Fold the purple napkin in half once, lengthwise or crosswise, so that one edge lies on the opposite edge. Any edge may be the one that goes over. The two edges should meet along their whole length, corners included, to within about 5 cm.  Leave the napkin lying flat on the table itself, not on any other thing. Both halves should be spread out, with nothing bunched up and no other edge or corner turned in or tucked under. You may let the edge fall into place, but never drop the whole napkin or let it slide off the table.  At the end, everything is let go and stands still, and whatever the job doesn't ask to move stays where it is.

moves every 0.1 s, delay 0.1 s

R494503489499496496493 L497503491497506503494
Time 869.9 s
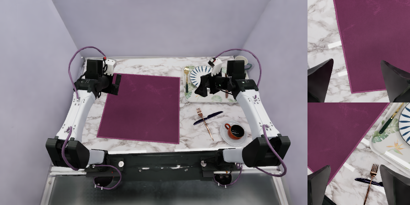C562 R562683367444561556580522556086 L445684371512572568597508475086

R487505479497492491493 L494505482495512506494
R479510465496486486489 L490509470492520509490
R474511454496482482494 L488511461490526512493
R473512447496479479490 L487514452488532514489
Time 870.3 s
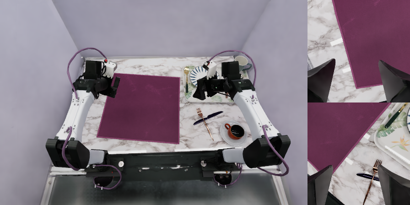C562 R557686361444568548577519561076 L443687367513577562593511466077

R474514442496478476493 L487516447487536515493
R474522439495477474489 L487524443485540516490
R476528439495476472493 L486529440484542517494
R479535441495477471490 L487535441483544517489
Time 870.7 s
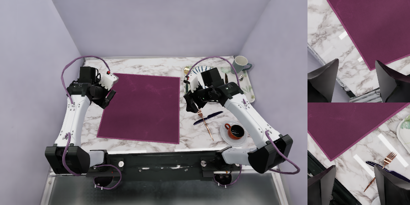C562 R545691344450581530561508579064 L437693353517587546577517439065

R482540444494477471493 L487537442483544517493
R484547451494479471489 L487541448483544516489
R486552456494480471493 L487544452483543517493
R490554464495482472495 L487546460485541517495
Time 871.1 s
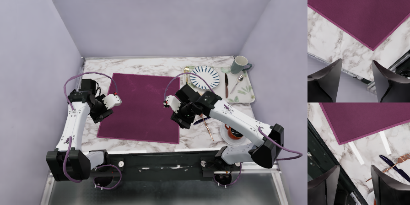C562 R536703325468594512536500593052 L433705337517596523545513412052

R491553470495482475500 L487547467486538517500
R495551480496485478500 L489546476489535515500
R496550486497485481500 L491545486491532514500
R496545493499489488500 L493541495495524510500
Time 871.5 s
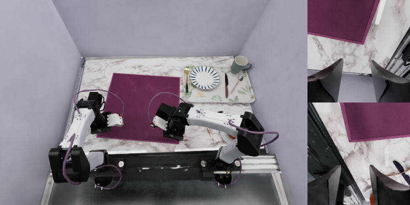C562 R533720315493600499517502599049 L429721324507600502512501401050

R496541496501491493500 L495539501497517507500
R497526500502495498500 L496525505500511504500
R496513501502496500500 L498512506502507503500
R495504502502497501500 L500502506502505502500
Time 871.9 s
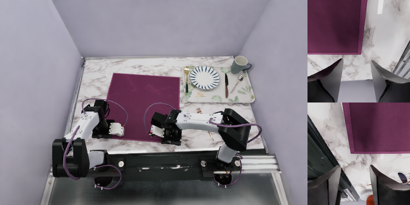C562 R533732313502600497510503599049 L427732323501600496497496400050

R497501501 L501500503501504501500
L501500499499503500500
L501500497498503500500
L501500497
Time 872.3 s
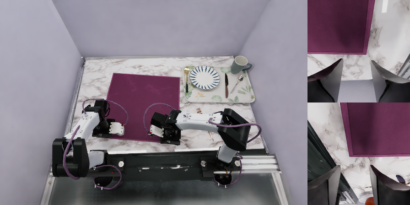C562 R532732313500600499509501600049 L427733325500600499495499400050

L500500496
L500500496
L500500497
L500500498
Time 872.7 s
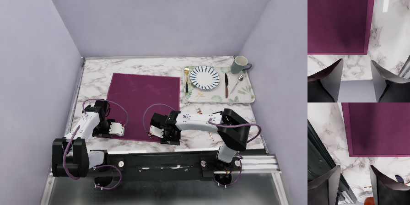C562 R532733313501600499507501600049 L427733325500600499493499400050

L500500498
hold
hold
hold
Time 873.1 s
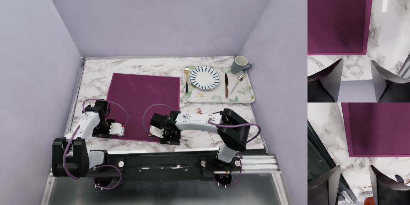C562 R532733313501600499507501600049 L427733324500600498493498400050

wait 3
R500502498 L499502499
R500504497 L498504497
R499506496500501500500 L497506495501500501500
R499508495 L497508493
R499507497 L497506495
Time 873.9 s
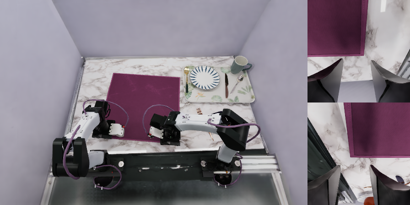C562 R532733313502600499506501600049 L427734322500600496493496400050

R499507497 L497504498504500500500
R498507497500503501500 L496504500504500500500
R498509496500503501500 L496506499504500500500
R497509495500503501500 L495507498503500500500
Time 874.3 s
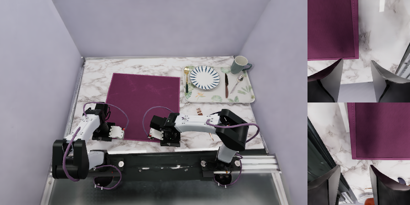C562 R532735311502600499506501600049 L427735320500600495492495400050

R497508496500503501500 L496505500504499500500
R497508498501503501500 L497506502504499500500
R497509499501503501500 L498506504504500500500
R498510500501503501500 L498508504504500500500
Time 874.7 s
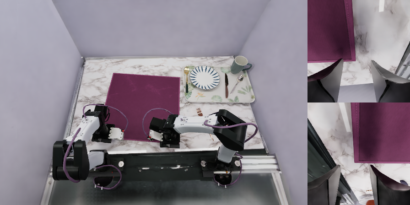C562 R532737310503600498506501600049 L427737319500600495492495400050

R499511500 L498509504503499500500
R499511501 L498510504
R498509501 L498509504
R498509501 L498509504
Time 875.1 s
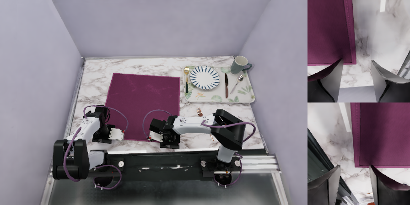C562 R532740310503600498506501600049 L427739319500600496491496400050

R498509501 L498510504
R498508501 L498508503
R498510501 L498509503
R500500500500500500500 L500500500500500500500
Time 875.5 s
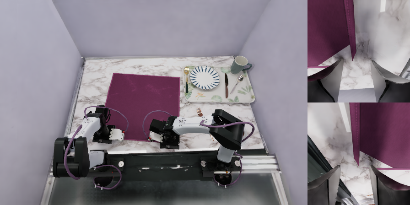C562 R532741310503600499506501600049 L426741319500600496491496400049

hold
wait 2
R500500500500500500460 L499500502501499500460
R500500500500500500460 L499500502501499500460
R500500500500500500463 L499500501501499500464
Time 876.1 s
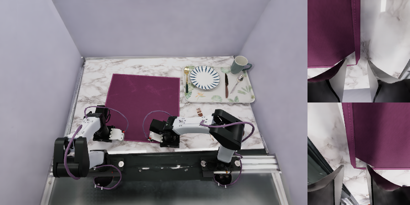C562 R532741311503600500506500600024 L426741319499600496491496400024

R499500499499500500489 L500500500500500500489
R499500499499500500492 L500500500500500500492
R499500499499500500492 L500500500500500500492
R499500500500500501492 L500500500500500500492
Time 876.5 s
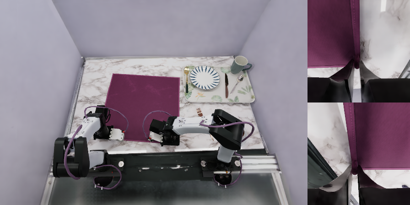C562 R532741311504600500506500600008 L426741319499600496491496400009

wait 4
R504496499500502502492 L495496501501500499492
R509492499500504503492 L491492502502501499492
R509482500501504503492 L491482503503501499492
R509473502501503502492 L494472506504501500492
R511460504503503499492 L496459510506501501492
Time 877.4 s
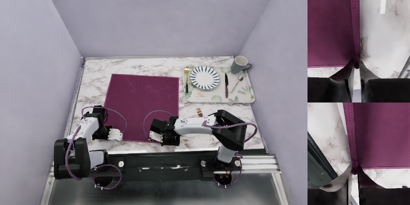C562 R531739310499600500506500600008 L425739319502600497491497400009

R512451507504503497492 L498451511507501501492
R512441513507503496492 L499446512508500501492
R512436516509503496492 L499443513508500500492
R514435521511502496492 L500443515509500500492
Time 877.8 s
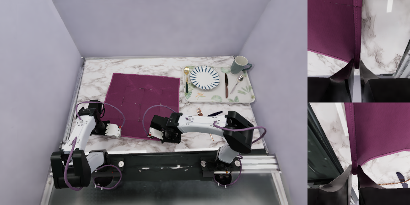C562 R531728312499600503507497600008 L425725323501600504490504401009

R515436523512502496492 L501444516509500499492
R516438527513502496492 L502446518510500499492
R517438529515501496492 L503447520511500499492
R518439532516501495492 L504448524512500498492
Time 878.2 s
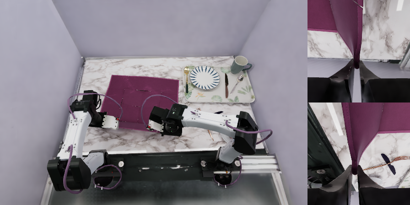C562 R531711318500599512509488599008 L424709330501599515490515402009

R519439535517501495492 L504450527513499497492
R520441539518501495492 L505453531513499497492
R520444542518501495492 L505455534514499497492
R520448546518501494492 L505457539515499497492
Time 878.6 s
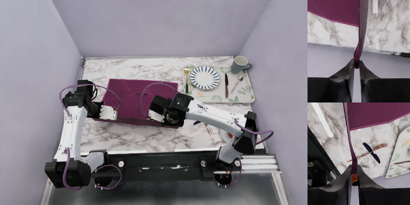C562 R532696327500597526509475596008 L425694338502596527491527404009

R519451549519501494492 L506458543516499498492
R517461551518501493492 L505465546516499498492
R516468551517501494492 L505470549516499499492
R514476545515501494492 L503477546515499499492
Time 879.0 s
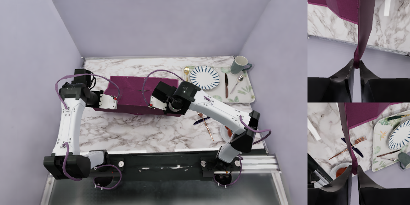C562 R534684339501592539509461592008 L427684349505593537491538408009

R513479541514501495492 L502480543514499500492
R511483530511501496492 L500482531513498500492
R510485521509501497492 L499483522511498501492
R510486515508502498492 L499484516510498501492
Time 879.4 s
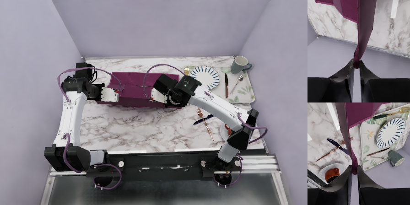C562 R535681347503589545507455589008 L428682357507590542492543410009

R509487512507502498492 L498485514509498501492
R509487512507503498492 L498485513508498501492
R509488511507503498492 L498486512508498501492
R509489510506503498492 L498487511507499501492
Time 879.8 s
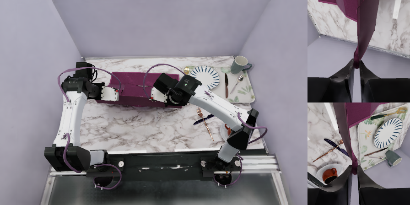C562 R535681349503588547506453588008 L428681359507589545492545411009

R508492507504503498492 L497491508505499501492
R507495503502502498492 L497494504503499502492
R507497501 L497497501
R506500499 L498499499
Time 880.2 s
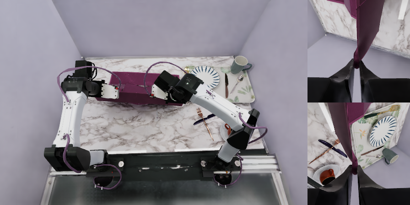C562 R536678351503586551508449586008 L429679361507587549492550414009

R505501498 L496500498
R504501497 L496500498
R503501498 L496500498
R503501498 L496500498
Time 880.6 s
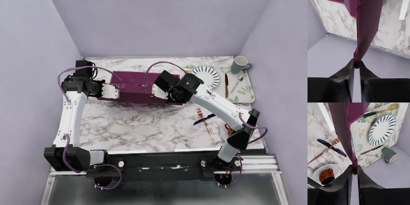C562 R536678352504586551508449585008 L429679362507586550492550414009

R503501498 L496500498
R503501498 L496500498
R503501498 L497500498
R502501498 L497500498
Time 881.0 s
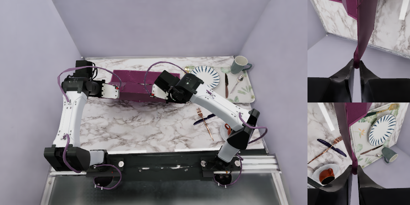C562 R536678352504586551508449585008 L429679362507586550492550414009

R502501498 L497500498
R502501498 L497500498
R502501498 L497500498
R502501498 L497500498
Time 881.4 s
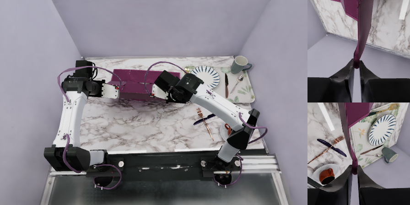C562 R536678351504586551508449585008 L429679362507586550492550414009

R502501498 L497500498
R502501498 L497501499
R502501498 L498501499
R502501498 L498501499
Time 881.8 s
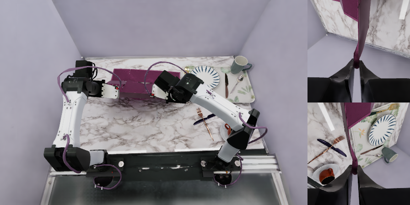C562 R536678351504586551508449585008 L429678361507586550492550414009

R502501499 L498501499
R502501499 L497501499
R502501499 L497501499
R500501499 L500501499
R498501499 L502501499
R496501499 L504501498
R493500500 L504501498
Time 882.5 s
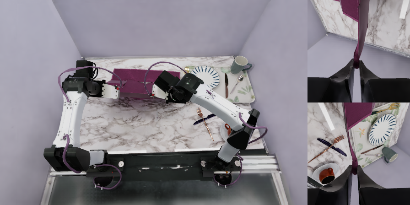C562 R536678351505586551507449586008 L429678362506587550491550414009

R493500501 L503501498
R493501501 L502502498
R493501500 L503502499
R493501500 L503502499
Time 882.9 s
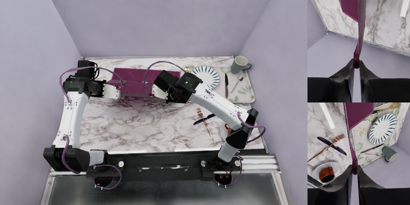C562 R536678351506586550507450586008 L430678361505586550491550414009

R493501500 L503502499
R493501500 L502502499
R494501501 L502502499
R495500501 L503502499
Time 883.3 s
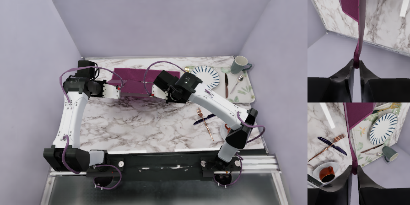C562 R536678351506587550507450586008 L430678361504586550491550414009

R496499501 L503502499
R496499501 L503502499
R497499501 L503502499
R497500501 L503502499
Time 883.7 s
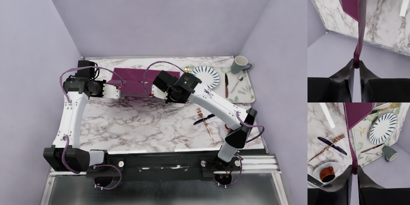C562 R536678351507586550507450586008 L429678361504586550492550414009

R497500501 L503502499
R497500501 L503502500
R497500501 L503502500
R497500501 L503502500
R498500501 L503502500
R498500500 L503502500
L503502500
L503501500
L503501500
L503500500
R498500500 L503500500
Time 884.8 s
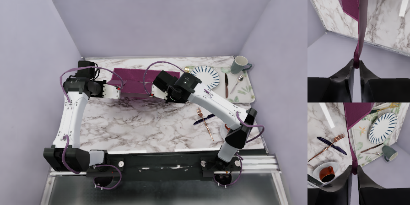C562 R536678351507586550507449586008 L429678361504587550492550414009

R498500500 L502500500
hold
R496501500 L503500500
R495500501 L505500500
R495500501 L504500500
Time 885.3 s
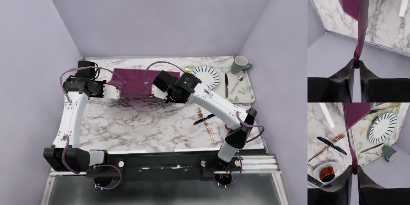C562 R536678351507586550507449586008 L429678361504587549492550414009

R495500500 L503500500
R495501500 L503500500
R495500500 L503500500
R495500500 L503500500
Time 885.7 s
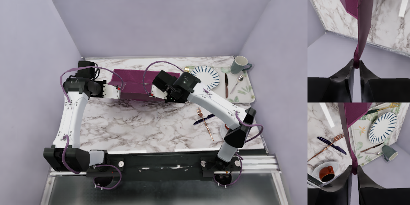C562 R536678352508586550507449586008 L430679361504587549492550414009

R495500500 L503500500
R495501500 L502500500
R495501500
R496501500
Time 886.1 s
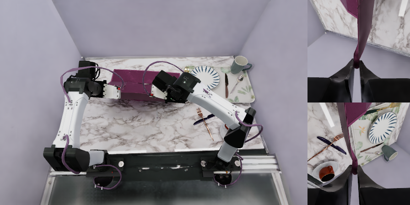C562 R536678351508586550507449586008 L430679361504587549492550413009

R496501500 L502500500
R496501501 L502500500
R497501501
R497500501
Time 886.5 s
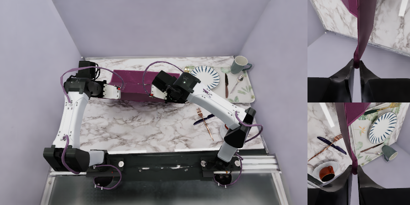C562 R536678351508586550507449586008 L430678361503587549492550414009

R497500501
R497501501
R497500501
R497500501
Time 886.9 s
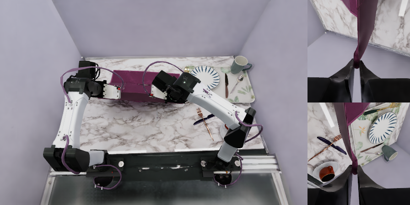C562 R536678351508586550507449586008 L430678361503587549492550414009

R497500500
R497501500
R498501500
R498501500
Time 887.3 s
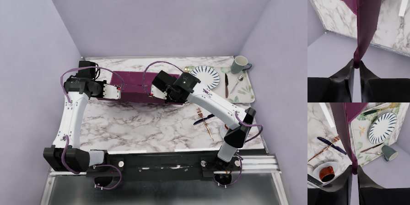C562 R536678351507586550507449586008 L430678361503587549492550414009

R498501500
hold
hold
hold
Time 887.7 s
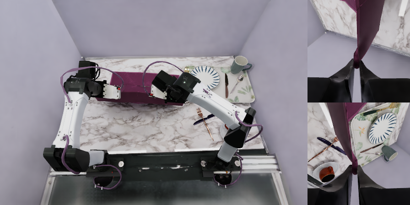C562 R536678352507586550507449586008 L430678361503587549492550414009

hold
hold
hold
hold
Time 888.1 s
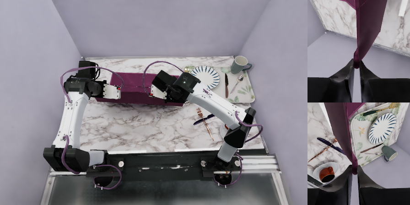C562 R535678352507586551507449586008 L430678361503587549492550414009

hold
hold
hold
hold
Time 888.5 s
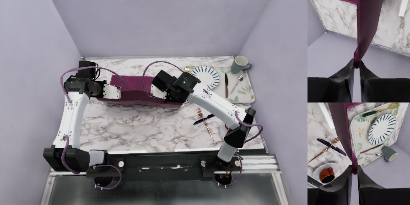C562 R535678352506586551508449585008 L430678361504587549492550414009

R502501498
R503500499
R503500499
R503500499
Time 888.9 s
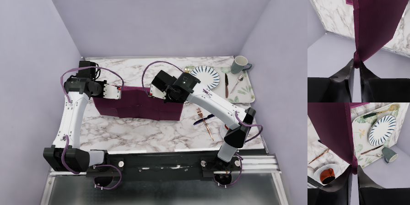C562 R534678352505586551508449586008 L430679361504587549492550414008

R503500499
R503500499
R507502505 L496501506
R510503510 L494503512
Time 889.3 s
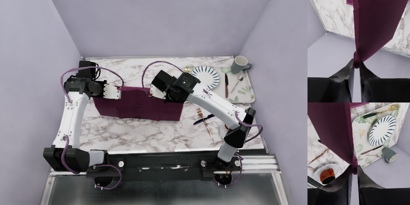C562 R534678352505586551508449586008 L430679361504587549492550414009

R511507521501500499492 L495506523501499500492
R509508531 L497509534502500500492
R509511543503500500492 L498512546503500500492
R506514550504499500492 L498512553505499501492
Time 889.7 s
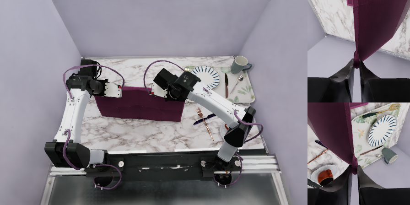C562 R536680356506586550508449586008 L431682365506587548492549413009

R504522556504499499492 L498514559506499502492
R503526560504499499492 L497516561506498503492
R504529560504498500492 L496519561506497503492
R505530558503498500492 L497522560505498503492
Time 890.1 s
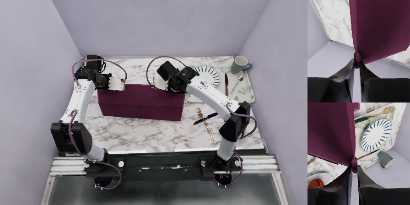C562 R538687371507586551508448585008 L432690380508587549492550414009

R505533555503498500492 L498526556505498503492
R505536553503498499492 L498530554504498503492
R505541551 L497533550504498504492
R505543549502499500492 L498535549504498504492
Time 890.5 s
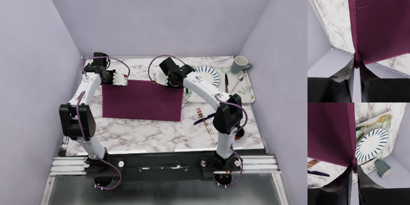C562 R539699385506585552507448585008 L433701395508586550493550414009

R505544545 L498535546504498504492
R505543541501499501492 L498534545503498504492
R504541536501499501492 L497532540503498504492
R504539532500499501492 L496531536503498504492
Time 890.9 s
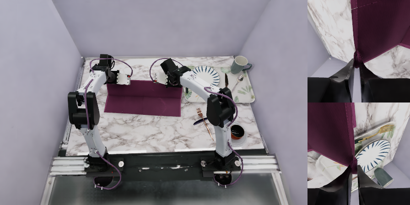C562 R540713397507586551507448585008 L435716406509587549493549413009

R504537527 L496530528502498504492
R504534523 L495530524502497505492
R504529518 L495528520502498505492
R504528514 L495528516501498505492
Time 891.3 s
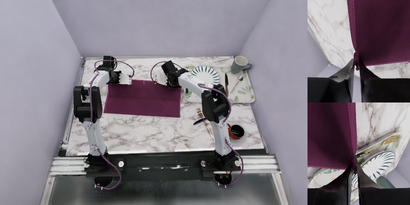C562 R541725403506586551508449586008 L435725413509587549493550414009

R504528511 L495526512501498504492
R504528508 L495523509500498504492
R505521506 L495515506500498505492
R505511505 L495510504500498505492
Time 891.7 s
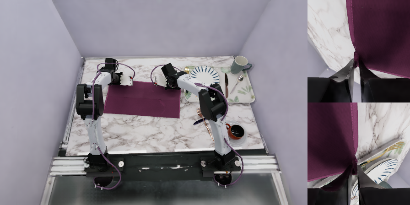C562 R540732405505586551507448585008 L435732415509586550493550414009

R505504504 L495507503500498505492
R506504503 L495506503501498504492
R506504503 L495506502500498504492
R506504503 L495507502500498504492
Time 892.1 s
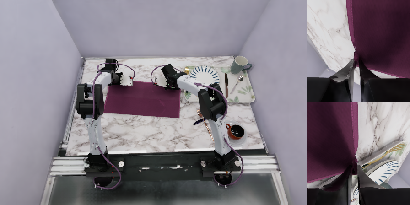C562 R540732406505585552508448585008 L435732416508586550493551414009

R506504502 L495507501499499504492
R505504500 L495505500499499503492
R505504500 L495502500
R504502499 L495499500
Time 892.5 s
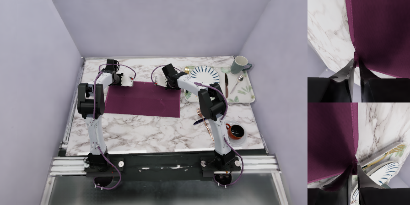C562 R540733407504586552508448585008 L435734416506586550493550414009

R504502499 L496498500
R504501499 L497498501
R503501499 L497498501
R503501499 L497498500
R503501499 L497498501
R503500499 L497499500
R503500499 L498498501
R503500499 L498498500
R503500499 L499499500
R503500499
R502500499
R502500499
R502500499
R502500499
R502500499
R502500499499501499525 L500499501501500501525
R502500499499501499525 L500499501501500501525
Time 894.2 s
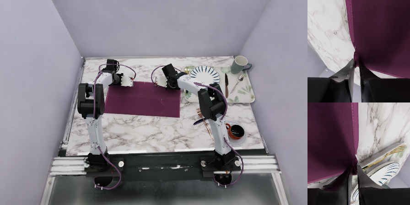C562 R541734407504586551507449585009 L435734416506587550493550414010

R502500499499501500522 L499499501501500501522
R496498502
R491495503502500504500 L502500501
R490495504503499504500 L503500501
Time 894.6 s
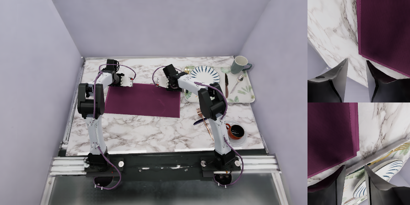C562 R544735405508587549506451587032 L434734416504587550491550414032

R491495504503499504500 L503499501
R492486502502500504506 L502490498500500498506
R493477499502500503506 L501482495500500498506
R493461490502500503522 L500465486500500499522
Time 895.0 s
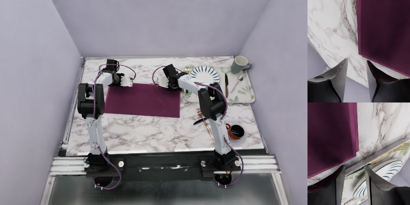C562 R543735406508587549506451587035 L434734416504587550491550414036

R492445480502500503518 L501448477501500499518
R491431465502500503529 L500432465502500498529
R488420456504500503518 L498428454502500498518
R490424447504500503525 L497442442499500499525
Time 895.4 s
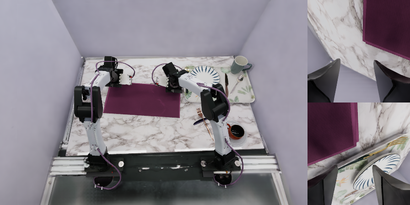C562 R542725401507587548506451587065 L434721412504585552492552415066

R495438440501501501514 L497459436496500499514
R502461443498502499509 L497476440494500499509
R504475449497503497500 L497485448494500499500
R507487465498503497500 L498494465494500499500
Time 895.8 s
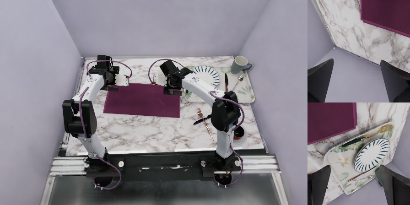C562 R537706388502585552507448585084 L433704397504584554492554416085

R508493477498503497500 L499501477495500499500
R508494486500503498500 L500505485495501499500
R507493490 L500506487496501498500
R506492491 L500505488497501498500
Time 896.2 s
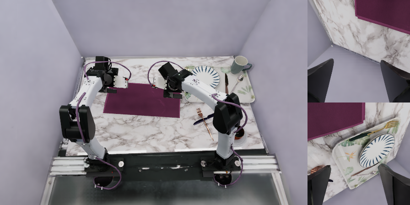C562 R538705383505586550507450586084 L432702393503585553492553415085

R505492491 L500504489497501498500
R504492492 L501502491
R501493495 L502498495
R500496498 L502498498
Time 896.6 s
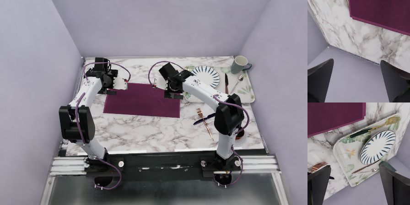C562 R539703381506586551508449586084 L432704390505586550492550414085

hold
R500503500
R500503500
R500503500
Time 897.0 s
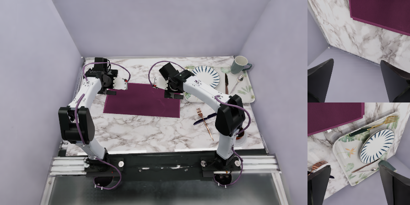C562 R539702380506586551508448585084 L432703390506586550492551414085

R499502501
hold
hold
hold
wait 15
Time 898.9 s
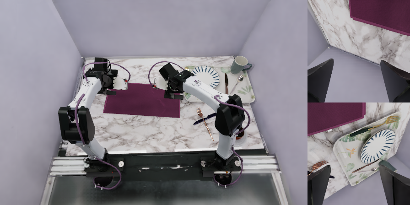C562 R539703380506586551508449586084 L432703390506586550492551414085

done
